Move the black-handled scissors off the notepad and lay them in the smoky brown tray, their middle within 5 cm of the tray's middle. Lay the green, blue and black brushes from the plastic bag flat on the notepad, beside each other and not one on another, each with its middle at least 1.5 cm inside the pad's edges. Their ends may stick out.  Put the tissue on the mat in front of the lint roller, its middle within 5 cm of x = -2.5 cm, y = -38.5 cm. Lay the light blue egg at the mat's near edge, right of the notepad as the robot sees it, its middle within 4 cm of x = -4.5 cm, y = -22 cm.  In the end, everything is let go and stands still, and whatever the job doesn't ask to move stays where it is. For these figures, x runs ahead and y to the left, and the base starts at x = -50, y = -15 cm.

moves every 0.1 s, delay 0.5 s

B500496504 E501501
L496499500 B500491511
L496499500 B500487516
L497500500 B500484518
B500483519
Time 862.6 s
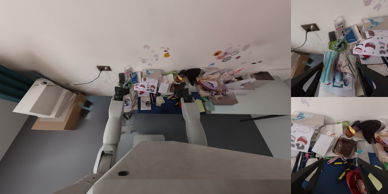C564 R591683359506563577599490501090e582651209 L448681364493562578599515498089e454650213 E500564

B500483519
B500483519
B500483519
B500483519
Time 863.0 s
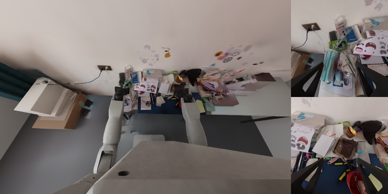C564 R584683364505563578599490502090e577650214 L442681367492562578599515499089e449650216 E500564

B501483519
B501483519
B501483518
B501483518
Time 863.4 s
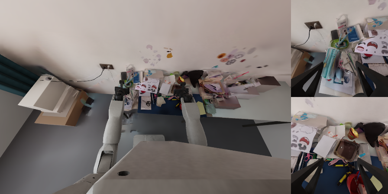C564 R585681364503563578599490504090e581648214 L442678364490562578599515501089e453648213 E500564

B501483519
B501483519
B501483519
B501483519
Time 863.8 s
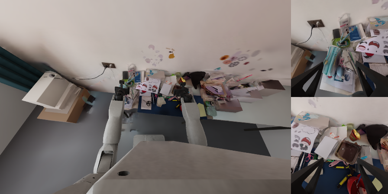C564 R585682362504563578599490502090e579649212 L442680365491562578599515499089e451649214 E500564

B501483519
B501483518
B501483518
B501483519
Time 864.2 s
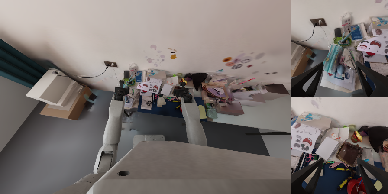C564 R586681358505563578599490502090e579649208 L444679362492562578599515499089e451648210 E500564

B501487513
B501491508
B501495503
hold
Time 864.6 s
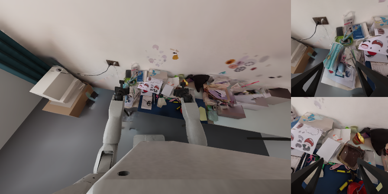C564 R587685354506563577599490501090e578652204 L445682359493562578599515498089e450652208 E500564

hold
hold
hold
R491506499496500501500
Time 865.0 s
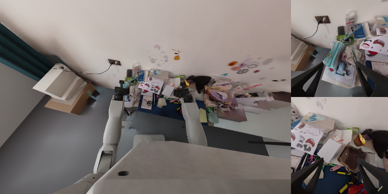C564 R587687359505563578599490502090e580654209 L445684363492562578599515499089e452654212 E500564

R482512499491499501500
R462523499483498502500
R447531499478497503500
R439539493477498504500
R458519501486499503500
R461518499481498502500e601477562 L500498500e500502500
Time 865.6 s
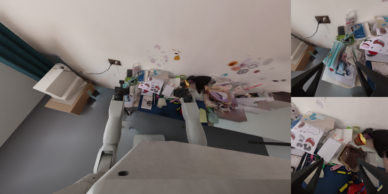C564 R586688358505566575599490502090e579654210 L445684363492562578599515499089e452654212 E500564

R465519501480491496490e604472582 L500497500e499506500
R445528499476483495490e593462603
R425537491475471492477e578450615 L500505500
R417545484476462489483e558440625 L500503500
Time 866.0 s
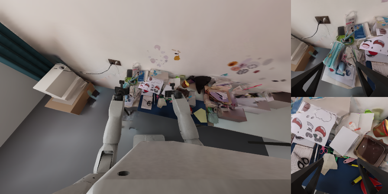C564 R563701356498583556600498508090e576654219 L445685363492562578599515499089e452654212 E500564

R415552482477456485474e538433634
R410557480478450483485e514427643
R413559480478445482476e496420647
R417560481479440480485e477413649
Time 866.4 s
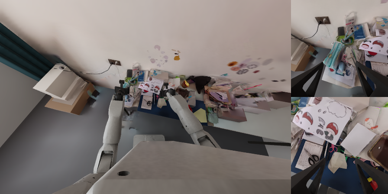C564 R550704358492587548599501515075e592650231 L445684363492562578599515499089e452654212 E500564

R428570485482448480492e459422635
R439578491485455481500e441432619 L500502500
R459578498488463481500e439440603 L500502500
R477574506491469482500e439448587 L500502500
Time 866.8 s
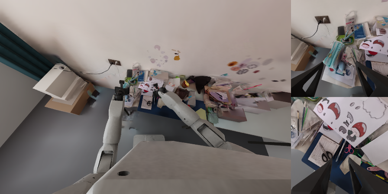C564 R527708356482591537593503538040e597644248 L445684363492562578599515499089e452654212 E500564

R494558515494476484500e448455571 L500502500
R507541523497483486500e459463556 L500502500
R513524528500489489500e470471541 L500502500
R512509528502494493500e481481527
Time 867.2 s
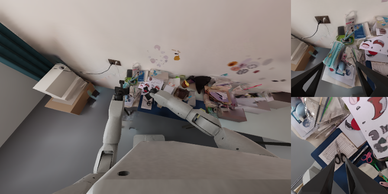C564 R506717350477595523580505560028e593637264 L445684363492562578599515499089e452654212 E500564

R505497522503498497500 L500502500
R498496509
R499502499
R499504497 L500502499
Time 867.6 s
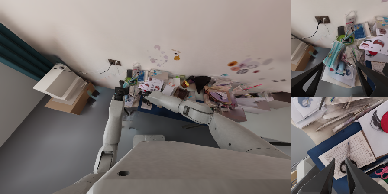C564 R500733346483598510566504575028e583629278 L445684363492562578599515499089e452654212 E500564

R499503498
R499502500
L500502500
hold
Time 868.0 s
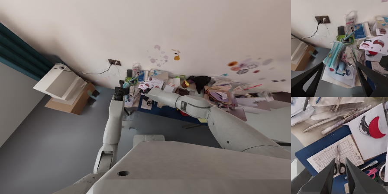C564 R503733354487598512564499577028e579624284 L445684363492562578599515499089e452654212 E500564

hold
L500502500
R501502500 L500502500
R501502500
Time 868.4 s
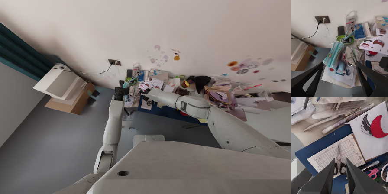C564 R502733353487598512564499577028e579624284 L445684363492562578599515499089e452654212 E500564

R500509500
R499516499500498500500 L500502500
R498518499 L500502500
R496516499
R496509500
R498504500 L500502500
L500502500
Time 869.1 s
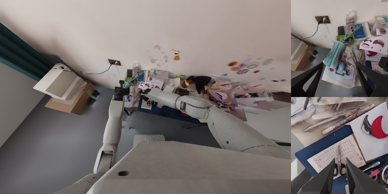C564 R502735353487598512563499577028e578624284 L445684363492562578599515499089e452654212 E500564

R500502500
R500502500 L500502500
L500502500
R501502500
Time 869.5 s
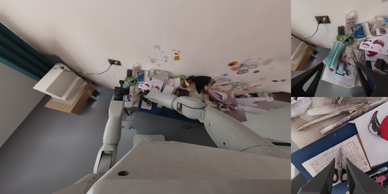C564 R501739352487598512562499578028e573625284 L445684363492562578599515499089e452654212 E500564

R500502500
R500502500
R501502500
R500502500
R501502500
hold
R500503500
R500505500
R499506501
R498506501
R496505500
R497505499
R498504499500500500487
R499503499500500500487e498507495
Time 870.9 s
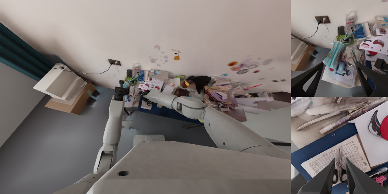C564 R502740353487598512562499578028e572625283 L445684363492562578599515499089e452654212 E500564

R500503500500500500479e498507494
R501505498499500500487
R502505497
R502502501
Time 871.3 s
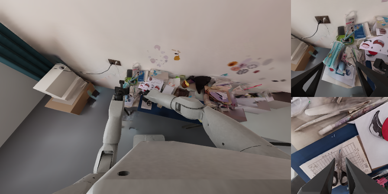C564 R501741353487598511562499578025e571625283 L445684363492562578599515499089e452654212 E500564

R503494501
R504487500
R508477500
R510470503
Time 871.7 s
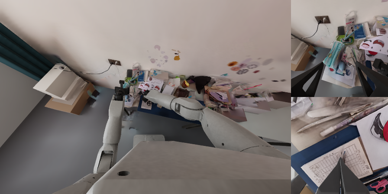C564 R500741353486598511562500579000e570626282 L445684363492562578599515499089e452654212 E500564

R508475505
R506482507
R503492503
R498497500
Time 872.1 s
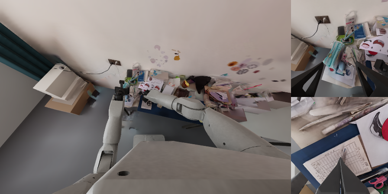C564 R501738352487599511561499579000e574626282 L445684363492562578599515499089e452654212 E500564

R497499500
R498500500 L500502500
R498500500
R497500500
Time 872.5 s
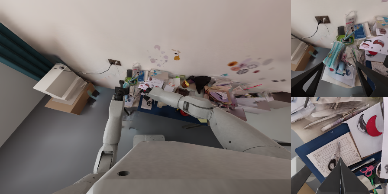C564 R505730354487598512562499578000e582624284 L445684363492562578599515499089e452654212 E500564

R498500500
hold
hold
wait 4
R499511500501503500521 L500502499
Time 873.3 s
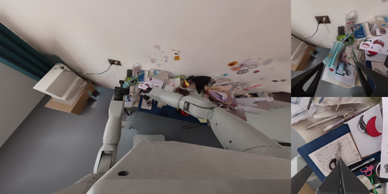C564 R505729353487598511562499578000e582624283 L445684363492562578599515499089e452654212 E500564

R498520500501506500521
R497525498500506500524
R495524496499504500510 L500502500
R495519500500502500505e482501502 L499502500
R496515502e484499504
R498506506
R499500509
R500499506
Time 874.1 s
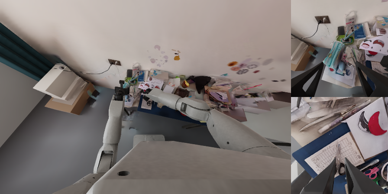C564 R504735353488598513567499574025e578626282 L445684363492562578599515499089e452654212 E500564

R501500504
R500501503
R500501503
R500501503
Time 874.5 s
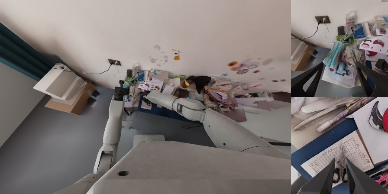C564 R503741352488599512567499574028e573627281 L445684363492562578599515499089e452654212 E500564

R500501502
hold
hold
hold
hold
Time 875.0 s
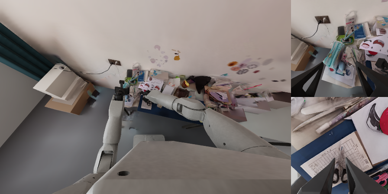C564 R503740352488599512568499574028e573627282 L445684363492562578599515499089e452654212 E500564

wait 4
R500504500
R500505501
R499506500
R498506500
R498505499
R499504499
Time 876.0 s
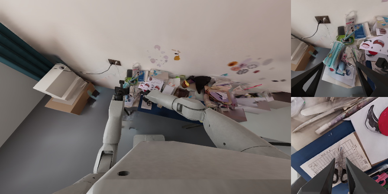C564 R503740353488598513568499574028e573627282 L445684363492562578599515499089e452654212 E500564

R500503499499500500473
R501503499499500500473
R502503500500500499486
R502504499500500499491
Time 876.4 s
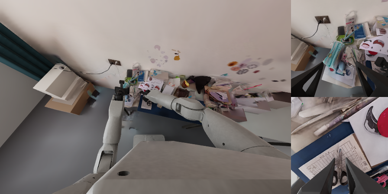C564 R503741354488598513568499573028e571627282 L445684363492562578599515499089e452654212 E500564

R503503499500500499491
R502503500500500500491
R501502500
R501502500
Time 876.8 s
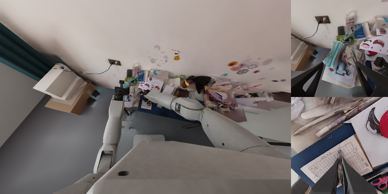C564 R502741354487598512568500573011e570627282 L445684363492562578599515499089e452654212 E500564

R501502500
R501502500
R501502500
R501502500
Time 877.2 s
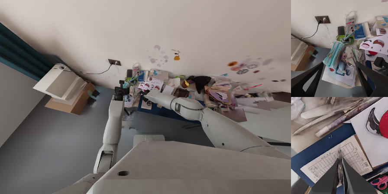C564 R502741354487598512568500574010e570626282 L445684363492562578599515499089e452654212 E500564

R501502500
R501502500
R501502500
R500502500
R500502500
R500502500 L500502500
R500502500
R500497500
R500492501
R500489501
R498487500
R500480502
R503475501
R505478502
R506483502
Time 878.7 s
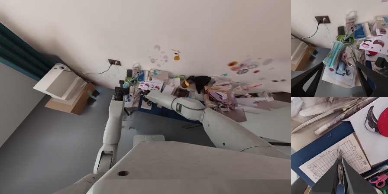C564 R503740353488598513567499574010e573626282 L445684363492562578599515499089e452654212 E500564

R501491501e509494506
R496496499e503496506
R494496502
R492496503
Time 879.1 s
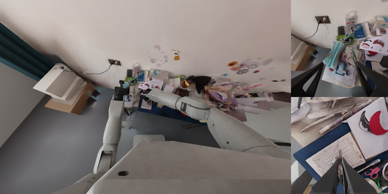C564 R504733353488598513567499574010e579625283 L445684363492562578599515499089e452654212 E500564

R493498500
R493498500
R494499500
R496500500
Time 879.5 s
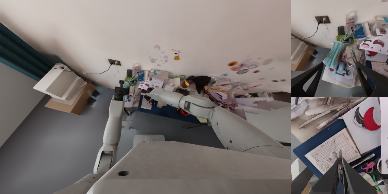C564 R508731353489599512568499573010e584623284 L445684363492562578599515499089e452654212 E500564

R498500500
hold
hold
R501502500
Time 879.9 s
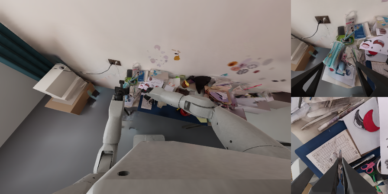C564 R507730354488599512568499574010e584623284 L445684363492562578599515499089e452654212 E500564

R501502501
R501502500
R500502500
R501503500 L501502500
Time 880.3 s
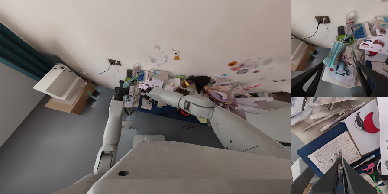C564 R506729354488599512568500574010e584623285 L445684363492562578599515499089e452654212 E500564

R500503500 L501502500
R500502500
R509498500
R517495500
R537488501
R554482503
R570478505
R577476506e566473498
R580478507e563470497
R580479509e559470494
R580486512501488498491e548465500
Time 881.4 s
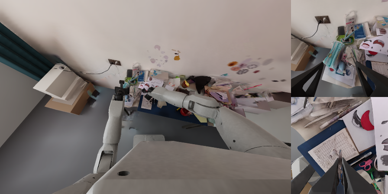C564 R512725353486598512567501575010e592621284 L445684363492562578599515499089e452654212 E500564

R579493514501476496491
R578496519501471494491
R573495525501470495491
R576494529502470495491e515486499
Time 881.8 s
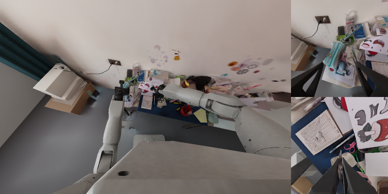C564 R537717354486598511567501574010e613612284 L445684363492562578599515499089e452654212 E500564

R577495530502473496491e513498492
R574505518500475497491
R574515504497477494491
R551509504498484496491e503510492
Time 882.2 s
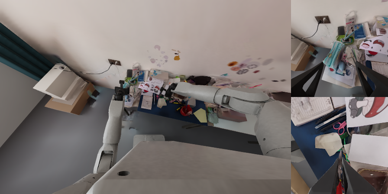C564 R565717355488599505540501591010e627599285 L445684363492562578599515499089e452654212 E500564

R531500512501488498491e501514491
R512502507501494501491
R509509493498498499491
R504509492
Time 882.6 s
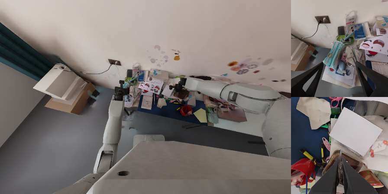C564 R592715365491600502502498600010e631595285 L445684363492562578599515499089e452654212 E500564

R501504497e500509495
R501503499e500508495
R500504499
R502505496
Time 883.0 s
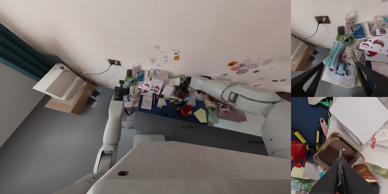C564 R604715369493600502487498599010e631597283 L445684363492562578599515499089e452654212 E500564

hold
hold
hold
hold
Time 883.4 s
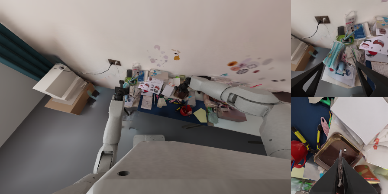C564 R604716368494600501487498599010e631599282 L445684363492562578599515499089e452654212 E500564

hold
hold
hold
hold
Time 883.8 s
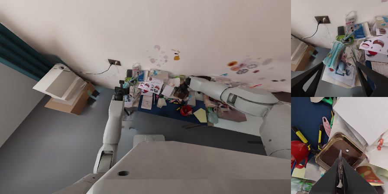C564 R604716367494600500487499599010e631599282 L445684363492562578599515499089e452654212 E500564

hold
R501508501
R501515501
R500523501
R496527500e480529494
R494523500e481529493
R496522495
R500517492498499500521 L500502500
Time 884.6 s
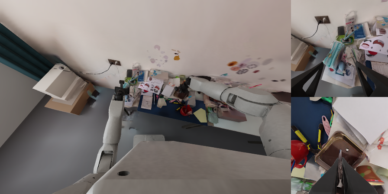C564 R606717368494600500487499599010e630600282 L445684363492562578599515499089e452654212 E500564

R499508496499499500521
R500501502501500500518
R499499503
hold
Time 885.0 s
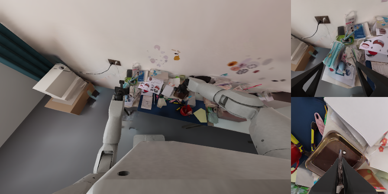C564 R605723370494600502487497599010e624607281 L445684363492562578599515499089e452654212 E500564

Re499506498
Re498506498
R499503499
R500505496
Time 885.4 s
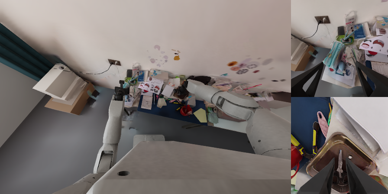C564 R605727367494600500486499599030e622609281 L445684363492562578599515499089e452654212 E500564

R500502500
hold
hold
hold
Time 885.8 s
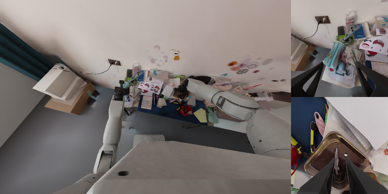C564 R605726369494600501486498599030e623609280 L445684363492562578599515499089e452654212 E500564

R500503499 L500502500
R500502500
R500502500
R500502500
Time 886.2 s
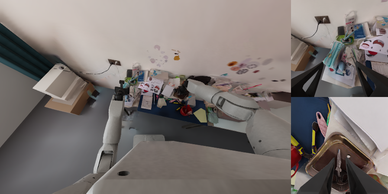C564 R605727368494600501486498599030e623610280 L445684363492562578599515499089e452654212 E500564

L500502500
hold
R501491500
R501479500
R494473496500505501500
R490470496502511502500
R475485487503521503500
R465501479503528504500
R458514468502531505505 L500502499
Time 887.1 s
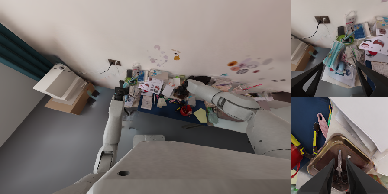C564 R604725367494600500486499599030e624609279 L445684363492562578599515499089e452654212 E500564

R453518462501530505505 L499502499
R454517462501531505500
R454515465501531505500e488545458 L500502500
R451514465502534505500e477553451 L500502500
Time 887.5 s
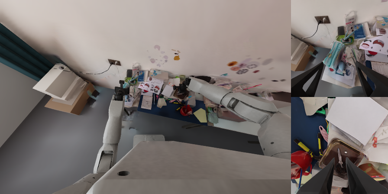C564 R598714367492599507510494599030e633606274 L445684363492562578599515499089e452654212 E500564

R445514462503538506500e478546458
R435516455502543507505e473547456
R431517449501546507505e463552450
R430517446501550507505e449560441 L500502500
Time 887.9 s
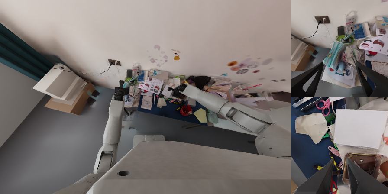C564 R582718356490598515550492586034e633615264 L445684363492562578599515499089e452654212 E500564

R427516444501554508500e435564434 L500502500
R434515446500556508500e430562432
R441517446499558509500e425558431
R446529450497547508500e429548445
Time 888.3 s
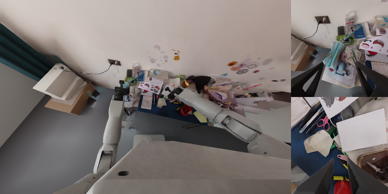C564 R570719352491596525575490565037e628626254 L445684363492562578599515499089e452654212 E500564

R450540455495535506500e435537461
R461542467495521504500e451524479
R476537483496510502500e469513495
R490519496498503501500
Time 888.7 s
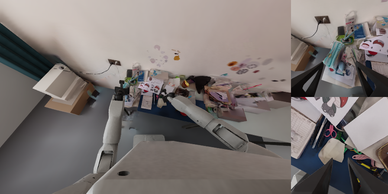C564 R556721346495594534594493533040e617637244 L445684363492562578599515499089e452654212 E500564

R503503506
R506497509
R502499504
R501501502
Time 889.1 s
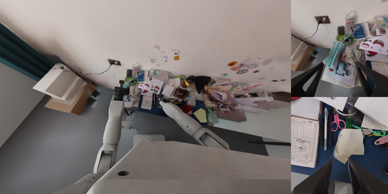C564 R541732335501595531600499500040e601648233 L445684363492562578599515499089e452654212 E500564

hold
hold
hold
hold
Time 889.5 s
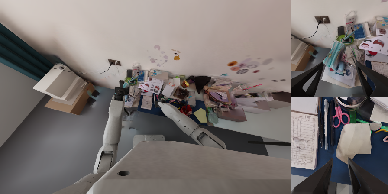C564 R541734335501595530600500497040e598648233 L445684363492562578599515499089e452654212 E500564

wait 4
L500502500
R498508502
R497515504500501500500
R499517505
R497515504
R497509502
R499504501
R499501500
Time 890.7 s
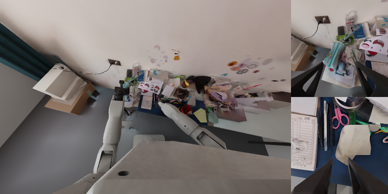C564 R542735336501595531600500497040e598648234 L445684363492562578599515499089e452654212 E500564

R498501500 L500502500
R499502500
R499502500
R499502500
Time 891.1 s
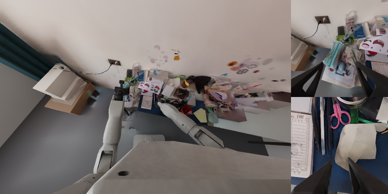C564 R541740337502595531600499496040e596648236 L445684363492562578599515499089e452654212 E500564

R499502500
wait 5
R500506502
R500510503
R501507503500500500495
R500503501500500500495
R500501500500500500492
R500501500500500500492
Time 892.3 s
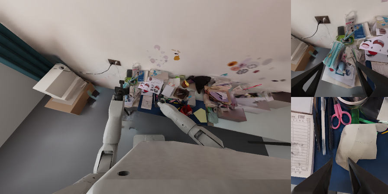C564 R541740337501595531600500496040e595648236 L445684363492562578599515499089e452654212 E500564

R500502500500500500492
R500502500500500500492
R500501500500500500492
R499501500500500500492
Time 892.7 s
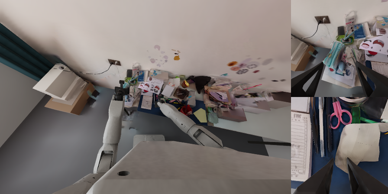C564 R541742338502595531600500496034e595648237 L445684363492562578599515499089e452654212 E500564

R500502500500500500492
R500502500500500500494 L500502500
R500502500500500500495
R500502500500500500495
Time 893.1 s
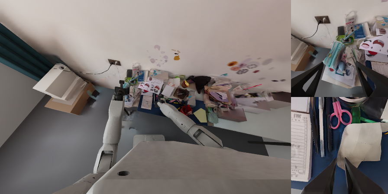C564 R541742338502595531600500496021e595648237 L445684363492562578599515499089e452654212 E500564

R500502500500500500495
R500502500500500500495 L500502500
R501492498500500500506
R503483496
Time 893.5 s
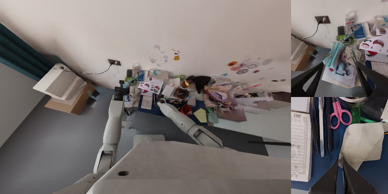C564 R541742338502595531600500496011e595648237 L445684363492562578599515499089e452654212 E500564

R503472492
R508468489
R507475490
R504485492 L500502499
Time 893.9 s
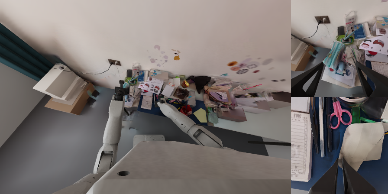C564 R541741338502595531600499496011e595648237 L445684363492562578599515499089e452654212 E500564

R502496495
R501501496 L500502500
R501503497 L500502500
R501503497
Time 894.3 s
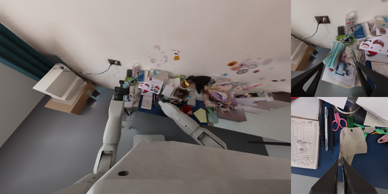C564 R542729336502595532600499496011e599648233 L445684363492562578599515499089e452654212 E500564

R501503497
R500503498
R500503499
R500502499
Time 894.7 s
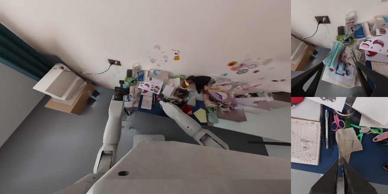C564 R543726335502595532600500496011e601648231 L445684363492562578599515499089e452654212 E500564

R500502499
R500502499
hold
hold
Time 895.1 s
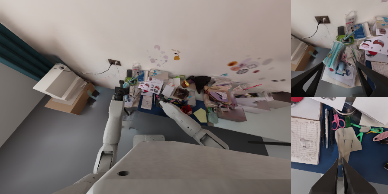C564 R543726335502595531600500496011e601648231 L445684363492562578599515499089e452654212 E500564

hold
R500502500
R501502500
R501502501
R508503493500500500490
R516504486
R533508472500499500491
R545512463
R544517462500499498491
R535522466
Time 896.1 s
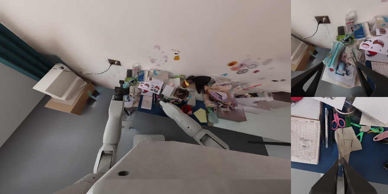C564 R543726334502595531600500496010e602648230 L445684363492562578599515499089e452654212 E500564

R519526473
R508529477
R502527483 L500502500
R502522488
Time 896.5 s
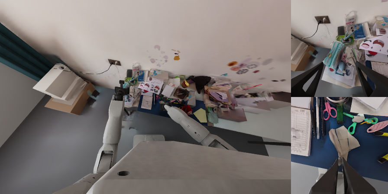C564 R554728324500595531600500498010e612645222 L445684363492562578599515499089e452654212 E500564

R500511496500500500534
R499505500500500501534
R499502502501500501527
R499501502501500500507
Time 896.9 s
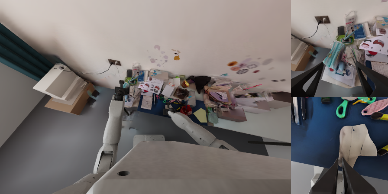C564 R562737314501595531600499499010e618643216 L445684363492562578599515499089e452654212 E500564

R500501502
R499501502e496504497
R500501502e496504497
R499502500
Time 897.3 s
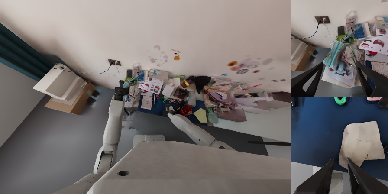C564 R562742311501595530600499499039e618643215 L445684363492562578599515499089e452654212 E500564

R499503498
R500503498
R500502499
hold
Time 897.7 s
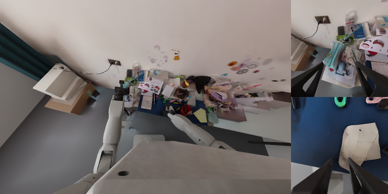C564 R562741312501595532600499499042e618643214 L445684363492562578599515499089e452654212 E500564

hold
hold
hold
R500502500
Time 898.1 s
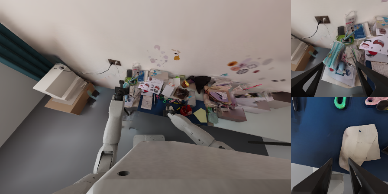C564 R562741312501595532600500498042e617644214 L445684363492562578599515499089e452654212 E500564

hold
R500492499 L503507499496500499500
R500483497 L506511498491501498500
R506467495503499501500 L513521497482502497500
R515458493505498500500 L519527498477503495500
R530451491509495500500 L518537492473503495500
R524467493506497499500 L512516499482502497500
R530459494510496500500e536471477 L506522494474502498500e363439570
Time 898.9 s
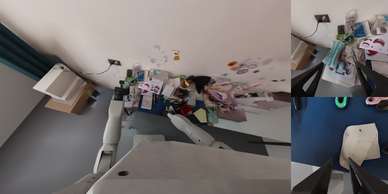C564 R561739311501595531600499499042e618643213 L445686362492565576599514498089e452653213 E500564

R533452493512495500500e542464474 L507541487468494498472e391445576
R537445488514493500500 L509557482463486497472e429456577
R536456488511494499500e547454481 L512570476463474497460e470472565
R530461491509495499500e538458485 L515578472464464497460e506485555
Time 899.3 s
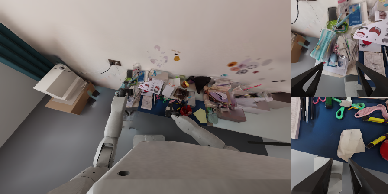C564 R566726309498593538600501503042e628638207 L455697361501581559600505492089e447652222 E500564

R518476493505497500500 L514583476469467499466e516488549
R508489496 L515585480475474500487e522490545
R501496498 L512570486482483500500e519491537
R499497499 L505543498492491501500e513492527
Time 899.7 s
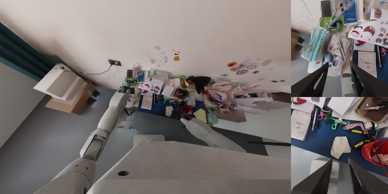C564 R574705308495586552600501509042e639622200 L459696364505587550600499492054e429643233 E500564

R499497501 L497512507499497501500
R500497501 L494495509
R500497501 L496495505
R500497501 L498498501
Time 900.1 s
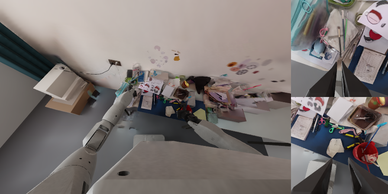C564 R581697306494582557599499512042e648613197 L464720358497597526598498518013e430640244 E500564

R500497501 L499498501
R500498501 L499498501
R500498500 L500498500
R500498500 L500498500
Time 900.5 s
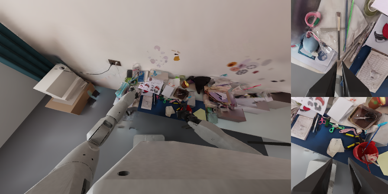C564 R581697306493582557599499512042e648613197 L465727358495598521597500523014e434639250 E500564

hold
hold
R501498500 L500498500
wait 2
L499498500
L500498501
L498504503500501500500
L498509506
L496510507
L499509505
L504504502e499495508
L506500501e498495505
L502498502
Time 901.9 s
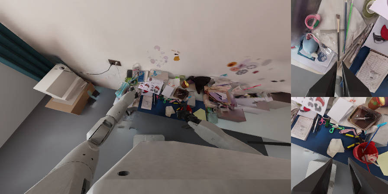C564 R581697306493582557599499512042e648612197 L464728359496598522597499523014e434638251 E500564

L498497503
L499496503
L500497502
L500498501
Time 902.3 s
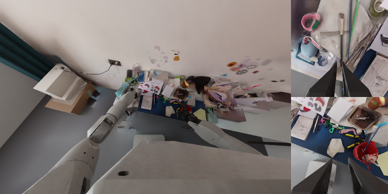C564 R581697306493582557599500512042e648612197 L464732360496598521597499523014e434637254 E500564

L500498501
L500498500
hold
hold
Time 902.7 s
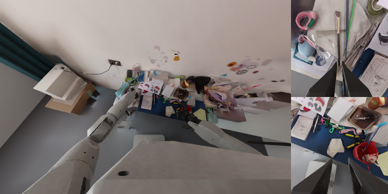C564 R581697306493582557599500512042e648612197 L464732360496598521597499522014e434637254 E500564

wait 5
L500502501
L499505502
L500503502
L501499502
L504498501500501500486
L503498500500501500486e495494505
L502499499500501501495e494494505
L498498501
L497488500
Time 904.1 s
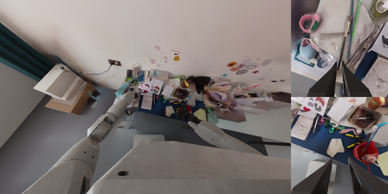C564 R581697306493582557599500512042e648612197 L462733361495598522597499523014e434636255 E500564

L502480497
L514476491500504499497
L526478484499508499497
L525484484499508499497e486495496
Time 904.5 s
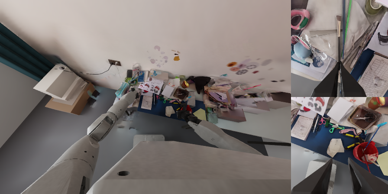C564 R581697306493582557599500512042e648612197 L465734361496598522598499521004e433636256 E500564

L520490486499506499497e486493500
L511494492499504500497
L501495500
L500497501
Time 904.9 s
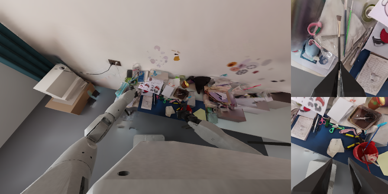C564 R581697306493582557599500512042e648612197 L465726361495597523598500520004e430636254 E500564

L502499499
L503500497
L503500497
L502499499
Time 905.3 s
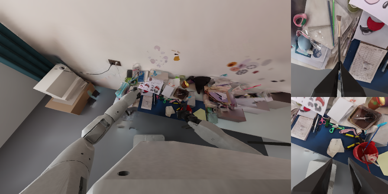C564 R581697306493582557599500512042e648612197 L473723356498598522599499512004e427635253 E500564

L501499499
L502499499
hold
hold
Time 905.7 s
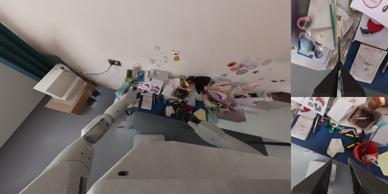C564 R581697306493582557599500512042e648612197 L472722357498597522599499513004e427635253 E500564

hold
L500498500
L508499495499502500497
L516499489498504500497
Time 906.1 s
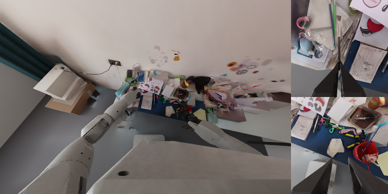C564 R581697306493582557599500512042e648612197 L472722357498598522599499512004e426635253 E500564

L533501478496509500497
L547502470494513499497e505499502
R500498501 L562505462492517498497e510499507
L564504462491519499497
L553509475495513500497
L547516484498506499497
L532520491e519497514
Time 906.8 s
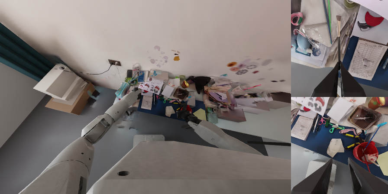C564 R581697306493582557599500512042e648612197 L478723352498598519600502505004e427635253 E500564

L519521493e512494515
L504515502
L497508511
L500503506501500500514
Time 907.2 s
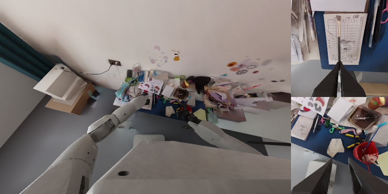C564 R581697306493582557599500512042e648612197 L501727337502600509599500484004e433636255 E500564

L502500501500500500511e497492510
L503499499500500500509e495491511
L501496502
L499496503
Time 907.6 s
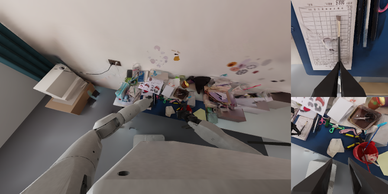C564 R581697306493582557599500512042e648612197 L508736334502600508599499483004e439636259 E500564

L499498501
hold
hold
hold
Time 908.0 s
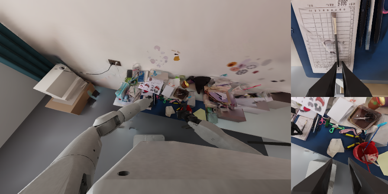C564 R581697306493582557599500512042e648612197 L508737335502600508599500483014e439634262 E500564

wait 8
L500488499
L500477499
L484469511
L467468523e467479515
L447472536e462471522
L434472552502499502500
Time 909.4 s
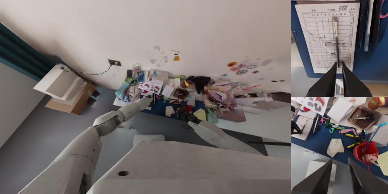C564 R581697306493582557599500512042e648612197 L508737336502600508599500484014e438634262 E500564

L437475554508490506500
L445479548512481511500
L460487534513477512500e498494505
L476493523513478510500e505496507
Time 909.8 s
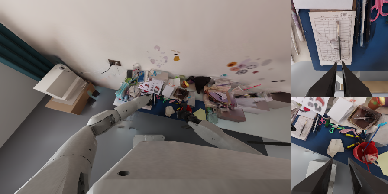C564 R581697306493582557599500512042e648612197 L503727337504600506598497482014e431631264 E500564

L481504523509486506500
L482514525504494503500
L485517519
L492514511
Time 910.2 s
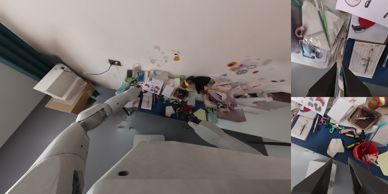C564 R581697306493582557599500512042e648612197 L476718359489598518599511502014e422624270 E500564

L501507503
L505500501
L506497501
L503498501
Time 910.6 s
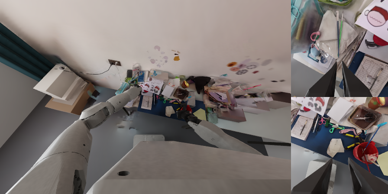C564 R581697306493582557599500512042e648612197 L468722367479594525597517520014e426623272 E500564

L502498501
L503498501
L503497501
L501497501
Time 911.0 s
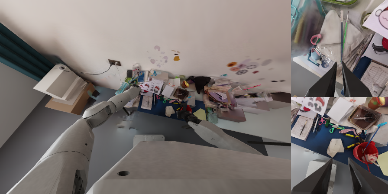C564 R581697306493582557599500512042e648612197 L466726368477594524596518521014e429623273 E500564

L500498500
hold
hold
hold
hold
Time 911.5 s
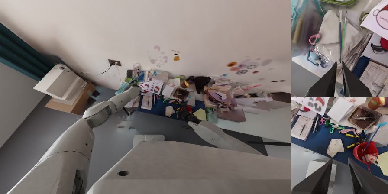C564 R581697306493582557599500512042e648612197 L467726368478594525596518520014e429624273 E500564

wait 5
L499504501
L499510503500501500500
L500512503
L499511502
L500504502
hold
L500498501
L500498501
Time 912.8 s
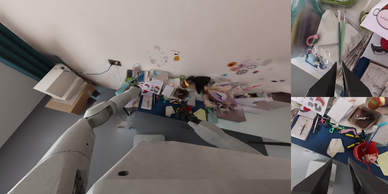C564 R581697306493582557599500512042e648612197 L467728369478594525597517519014e430624274 E500564

L500498501
L500498501
L501498501
hold
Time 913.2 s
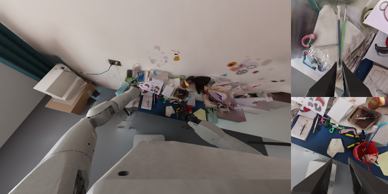C564 R581697306493582557599500512042e648612197 L467731369478594525597517519014e433624274 E500564

hold
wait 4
L499500501
L498503501
L498504501
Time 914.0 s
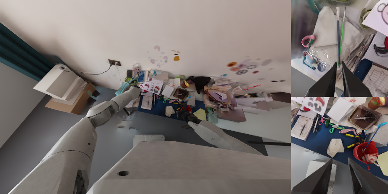C564 R581697306493582557599500512042e648612197 L467730369478594525597517519014e433624275 E500564

L498504501
L499502501
hold
L500498501500500500486
L499498500500500500486
L499498500
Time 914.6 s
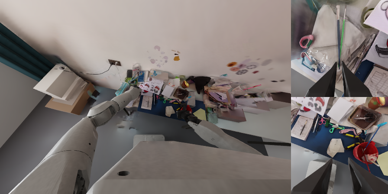C564 R581697306493582557599500512042e648612197 L466732370478594525597517519014e434624275 E500564

L499498500
L501490498
L504481496
L513476491499504498499
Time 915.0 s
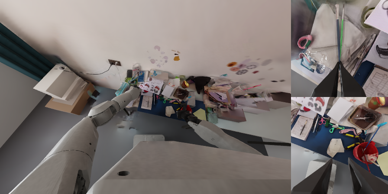C564 R581697306493582557599500512042e648612197 L467733370478594525597517519003e435624275 E500564

L518475488499507496499
L516481487498506496499
L511488489498504497499
L504494494
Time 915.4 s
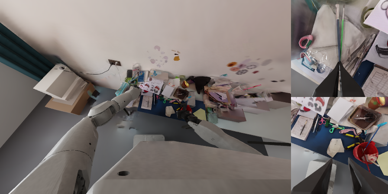C564 R581697306493582557599500512042e648612197 L467731369478594525597518519002e433624275 E500564

L500497497
L497499498
L498499498
L499499498
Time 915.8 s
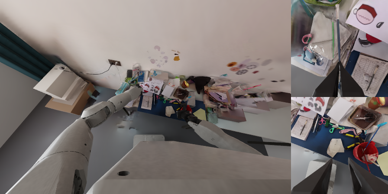C564 R581697306493582557599500512042e648612197 L475722366485595526599513511002e427623273 E500564

L499499499
L499498500
L499498500
hold
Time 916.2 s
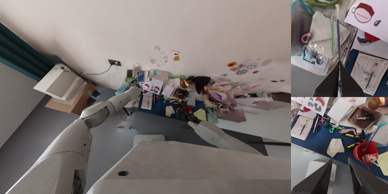C564 R581697306493582557599500512042e648612197 L475722366485596526599513510002e426623273 E500564

hold
hold
L501498500
hold
hold
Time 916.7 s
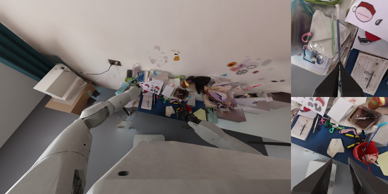C564 R581697306493582557599500512042e648612197 L475722365485596525599513510001e425623272 E500564

L505499492500502499499
L511500484500504498499
L520503466500508496499
L526505454499511495499
L532508441499515493499
L535510437499517492499
L533517450499512495499
L529524464499506498499
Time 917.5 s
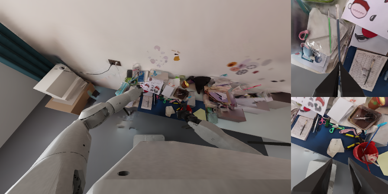C564 R581697306493582557599500512042e648612197 L478721362488596526599510507001e423623270 E500564

L524524483e522515490
L521520492e523513493
L513517497
L505515498
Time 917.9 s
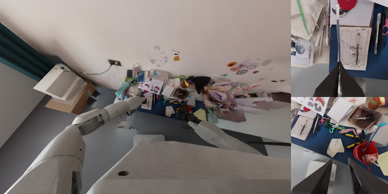C564 R581697306493582557599500512042e648612197 L491725340503597525599500487001e417626263 E500564

L500507501501499500514
L499502501501499500513
L500499501501500500511
hold
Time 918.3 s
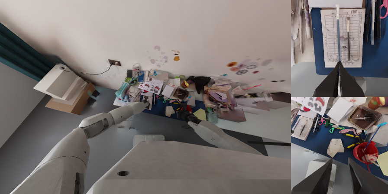C564 R581697306493582557599500512042e648612197 L500734333505597525599499483001e422630259 E500564

hold
hold
hold
hold
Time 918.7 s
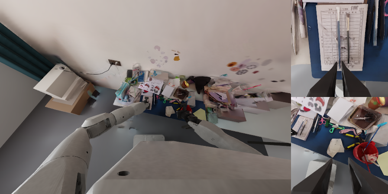C564 R581697306493582557599500512042e648612197 L500737333505597525599499484013e425631259 E500564

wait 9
L499488499
L499477498
L485470514
L472468531
L458471552
L451473564
L452478568504494510500
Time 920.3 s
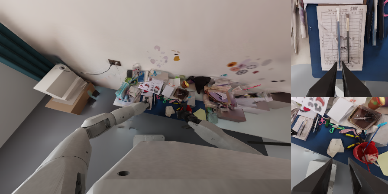C564 R581697306493582557599500512042e648612197 L500735333505596526599499483014e423631259 E500564

L456481566506489519500
L473486556507487522500e543501524
L490489547507487522500
L497504534504492513500
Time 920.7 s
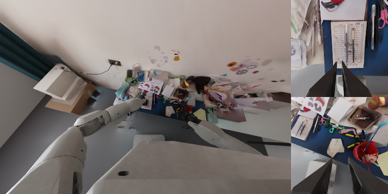C564 R581697306493582557599500512042e648612197 L492726343506597524598498482014e418626263 E500564

L496517529501497505500
L488517521
L482511514
L492505506
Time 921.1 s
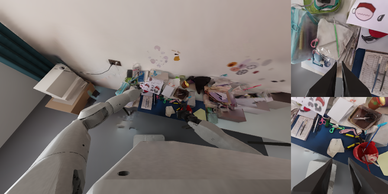C564 R581697306493582557599500512042e648612197 L470720368475592531596526500014e426623272 E500564

L500500502
L506497501
L505497501
L502497502
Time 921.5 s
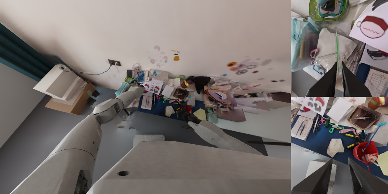C564 R581697306493582557599500512042e648612197 L468726377466589532594534505014e441623278 E500564

L501497502
L502497501
L501497501
L500498500
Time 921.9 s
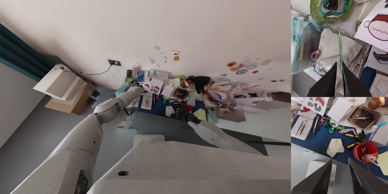C564 R581697306493582557599500512042e648612197 L466728378465588531594535505014e442623279 E500564

L499498500
hold
hold
hold
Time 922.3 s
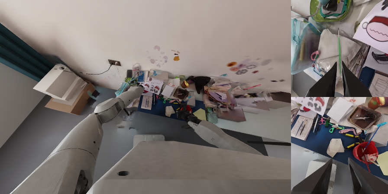C564 R581697306493582557599500512042e648612197 L467727378466588532594534505014e443623279 E500564

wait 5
L498504502
L497509504500499500500
L497510505
L499509504500499500500
L500504503
hold
hold
hold
hold
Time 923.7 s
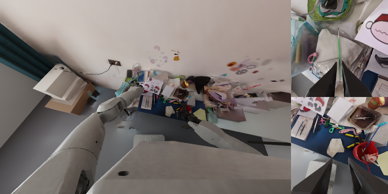C564 R581697306493582557599500512042e648612197 L466731379466589531594534506014e446623280 E500564

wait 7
L498502501
L497505502
L497503502
hold
L501499500501500499486
L499499499500499500486
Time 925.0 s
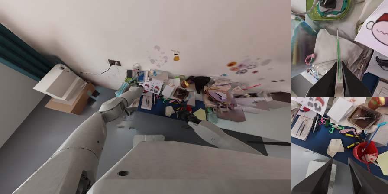C564 R581697306493582557599500512042e648612197 L466732380466589531594534506014e449623281 E500564

L498500499
hold
L502490497
L505481495
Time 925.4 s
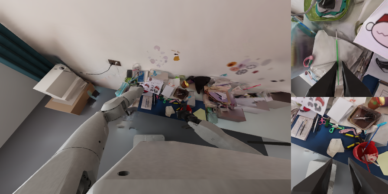C564 R581697306493582557599500512042e648612197 L466733381466589532594533506009e452623282 E500564

L512477491499502496497
L516477488497504493497
L514483487497504493497
L510487491498503495497
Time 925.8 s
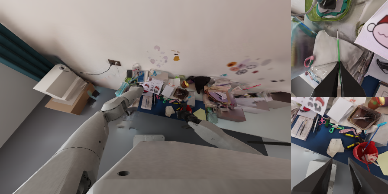C564 R581697306493582557599500512042e648612197 L466733381465588532594534507004e451622281 E500564

L506493495498501498497
L502497497
L502499499
L503499499
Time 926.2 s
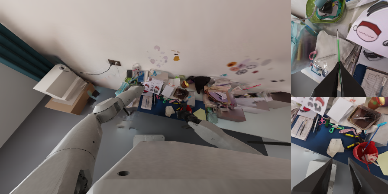C564 R581697306493582557599500512042e648612197 L472725378472591531596529503004e441622279 E500564

L503499499
L503498499
L502499499
hold
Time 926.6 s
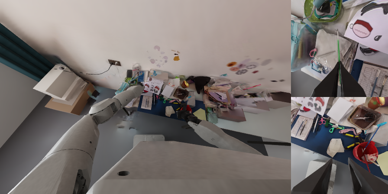C564 R581697306493582557599500512042e648612197 L473722376475592530596526501004e436622278 E500564

hold
L501498500
L500498500
hold
hold
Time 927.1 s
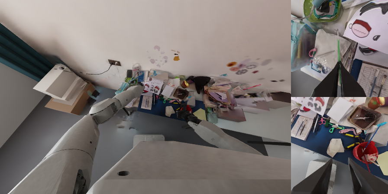C564 R581697306493582557599500512042e648612197 L474722376475592530597526501004e436622278 E500564

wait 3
L505499493500502498497
L510500485500503496497
L518502467500506492497
L521504454499507489497
L525507444498509485497
L528509440498511483497
L526517454499507489497
L523526466500503497497
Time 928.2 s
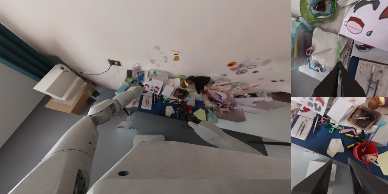C564 R581697306493582557599500512042e648612197 L478722372479593531597522498004e433623276 E500564

L522525483
L522519491
L513514498e518507497
L504511502e514505497
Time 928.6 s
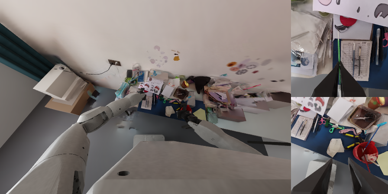C564 R581697306493582557599500512042e648612197 L489725353504595530599501485004e422626266 E500564

L500506501500499500514
L498503499499500500511
L500500499500500500509
hold
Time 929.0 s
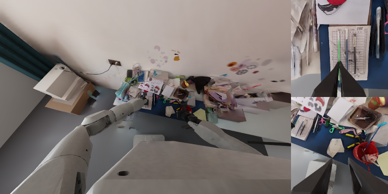C564 R581697306493582557599500512042e648612197 L497734345506595529598499483004e425630262 E500564

hold
hold
hold
hold
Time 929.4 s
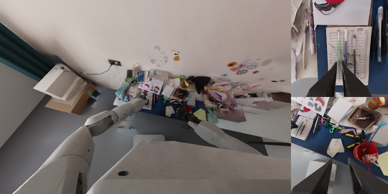C564 R581697306493582557599500512042e648612197 L497737346506595530599499483014e429631262 E500564

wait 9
L500487498
L499477496
L478470492
L455469491
L429476490
L415482490
L413488495505500501511e443476469
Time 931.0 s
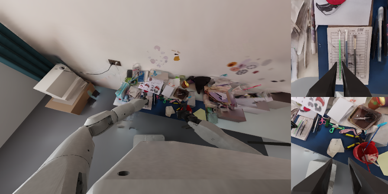C564 R581697306493582557599500512042e648612197 L497735345505595530599500484014e426631261 E500564

L416491501512501499511e448477466
L421501508522502498527e456480464
L425509512528503497522
L439513510529503497532
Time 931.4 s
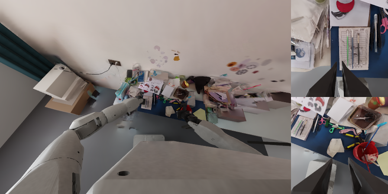C564 R581697306493582557599500512042e648612197 L484724343507595530599498483014e411626257 E500564

L452513508527502497521
L472518515516502498513
L482525521504501499500
L499518525
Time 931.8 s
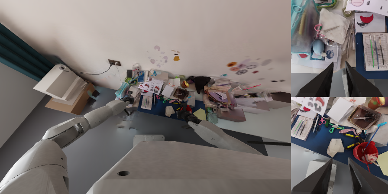C564 R581697306493582557599500512042e648612197 L455720349512584553598499480038e394619246 E500564

L507507525e524513512
L508500514e514507505
L506501503
L502502497
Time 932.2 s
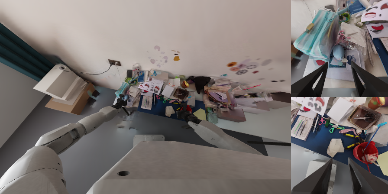C564 R581697306493582557599500512042e648612197 L436728353516565574597502477064e391619240 E500564

L498501497
L499500498
L499500498
hold
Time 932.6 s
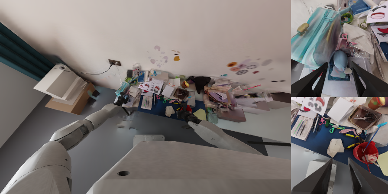C564 R581697306493582557599500512042e648612197 L437730362517564575597501478065e399623245 E500564

hold
hold
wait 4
L502503504
L503508507
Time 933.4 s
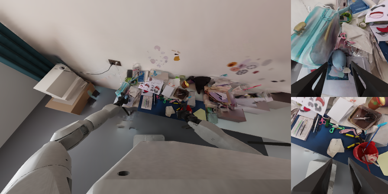C564 R581697306493582557599500512042e648612197 L438731361517564575597501477065e399624245 E500564

L503509510
L509505512
L507499510
L505495508
L503496504
L501496502
L500496503
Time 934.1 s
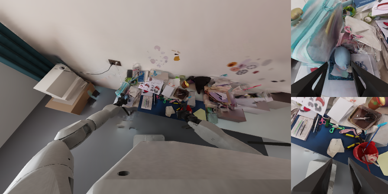C564 R581697306493582557599500512042e648612197 L435736361516566574598501478065e402625246 E500564

L500496503
L501496502
L501497502
L500498501
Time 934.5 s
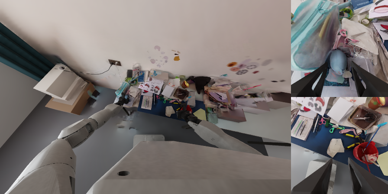C564 R581697306493582557599500512042e648612197 L438736363517565574597500478065e404626247 E500564

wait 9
L501500503
L501502506
L502502509
L505501509
L504499506501500500495
L502498503501500500495
L500499500500500500492
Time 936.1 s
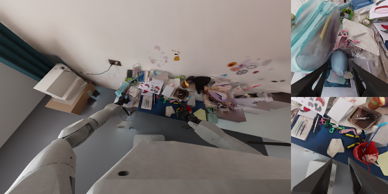C564 R581697306493582557599500512042e648612197 L438736364516565574597501478065e405626248 E500564

L499500499499500500492
L500500499500500500492
L500499500500500500492
L500499499500500500492
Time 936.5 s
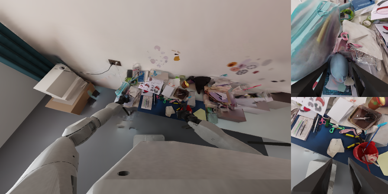C564 R581697306493582557599500512042e648612197 L439737367517564575597501478062e408627250 E500564

L501499499499500500492
L501499500500500500495
L500499500500500500495
L501494496500500500506
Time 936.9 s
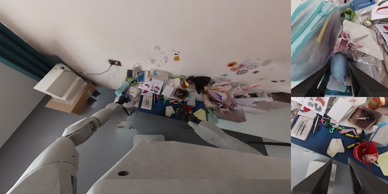C564 R581697306493582557599500512042e648612197 L438737367516564575597501478050e408627250 E500564

L499490491
L498487483
L493488475
L499482471
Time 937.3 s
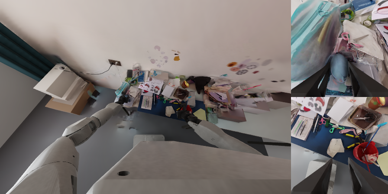C564 R581697306493582557599500512042e648612197 L438737367516564575597501478049e407627250 E500564

L508474471
L512475479
L509482485
L503490494
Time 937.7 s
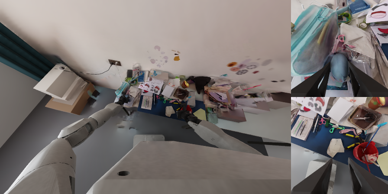C564 R581697306493582557599500512042e648612197 L440733364517563576597501477049e403625247 E500564

L499496497
L497498499e500500495
L497499499
L499499498
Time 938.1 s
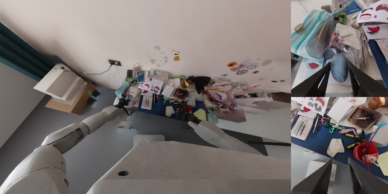C564 R581697306493582557599500512042e648612197 L443726354517564575597501477049e394621240 E500564

hold
L500498500
L500498500
hold
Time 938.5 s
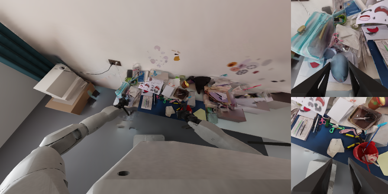C564 R581697306493582557599500512042e648612197 L443724353516564575597502478049e393621239 E500564

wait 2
L500498501
L500498501
hold
L509498499500500500490
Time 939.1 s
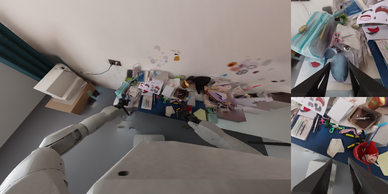C564 R581697306493582557599500512042e648612197 L443724353516564575598502478049e393621238 E500564

L519499497
L542499494
L561499491
L578499488
L584500485
L583500484e541527495
L582500482e544527492
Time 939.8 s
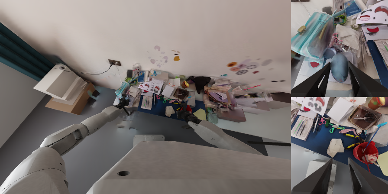C564 R581697306493582557599500512042e648612197 L445724353514564575598503479049e394622238 E500564

L581504474499510498490
L581504470498521499490
L572502470500525500490
L564499475501524500490e515503507
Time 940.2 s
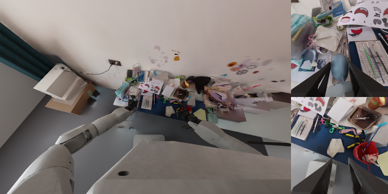C564 R581697306493582557599500512042e648612197 L472724349515564575598503478049e404629239 E500564

L551497483501523499490e512501509
L540500484500522500490
L529504488501513500490
L522507493501504501490
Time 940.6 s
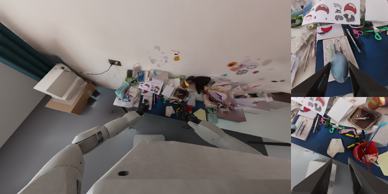C564 R581697306493582557599500512042e648612197 L505727335531565569591500459049e416636239 E500564

L519514494
L523517491
L520517490
L514516492
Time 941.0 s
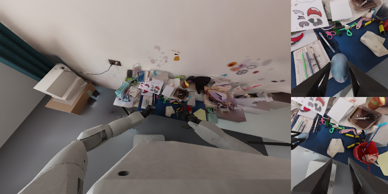C564 R581697306493582557599500512042e648612197 L524727327551564557574501433049e420637242 E500564

L506508497500500499524
L501502500500500500524
L499499500500500500518
hold
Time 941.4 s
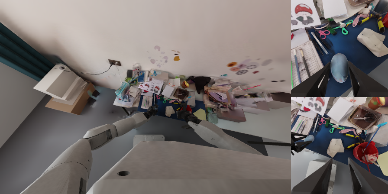C564 R581697306493582557599500512042e648612197 L531733325551564557573502432049e427639243 E500564

hold
hold
hold
hold
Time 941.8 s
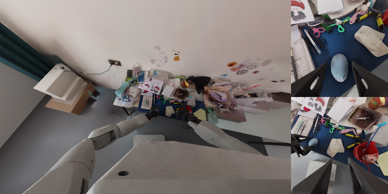C564 R581697306493582557599500512042e648612197 L534737324552564557573501432070e431641242 E500564

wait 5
L494492494
L489485488
L475471481498497501500
L465463477496494503500
L458452479492489505500
L453447487489485507500
L462450490490486505500e470488474
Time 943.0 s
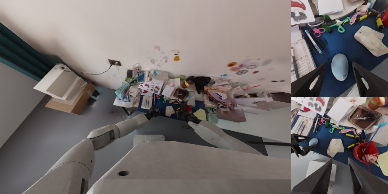C564 R581697306493582557599500512042e648612197 L533735323552564557573501432071e428640241 E500564

L470458490492489504500e480492476
L484477487494494502500
L494491485495498500500
L497498493
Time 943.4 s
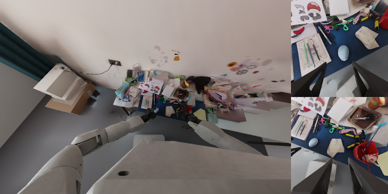C564 R581697306493582557599500512042e648612197 L519720315541571557581501441071e413635235 E500564

L499499497
hold
hold
hold
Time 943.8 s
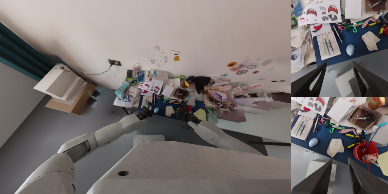C564 R581697306493582557599500512042e648612197 L509705314530578555588499453071e405632228 E500564

hold
hold
hold
hold
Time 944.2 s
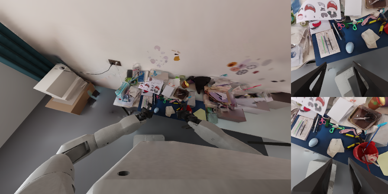C564 R581697306493582557599500512042e648612197 L509706312530579554588499453071e404632227 E500564

hold
hold
hold
hold
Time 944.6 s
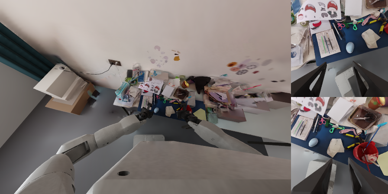C564 R581697306493582557599500512042e648612197 L508706312530579554588499453071e404632227 E500564

hold
hold
hold
hold
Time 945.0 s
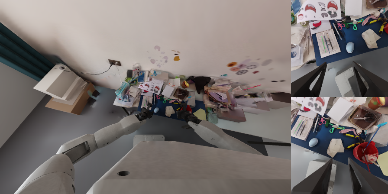C564 R581697306493582557599500512042e648612197 L508706313530579554588499453071e404632227 E500564

hold
hold
hold
hold
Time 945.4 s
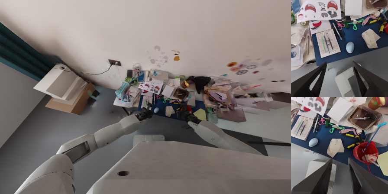C564 R581697306493582557599500512042e648612197 L508706312530579554588499453071e404632227 E500564

done
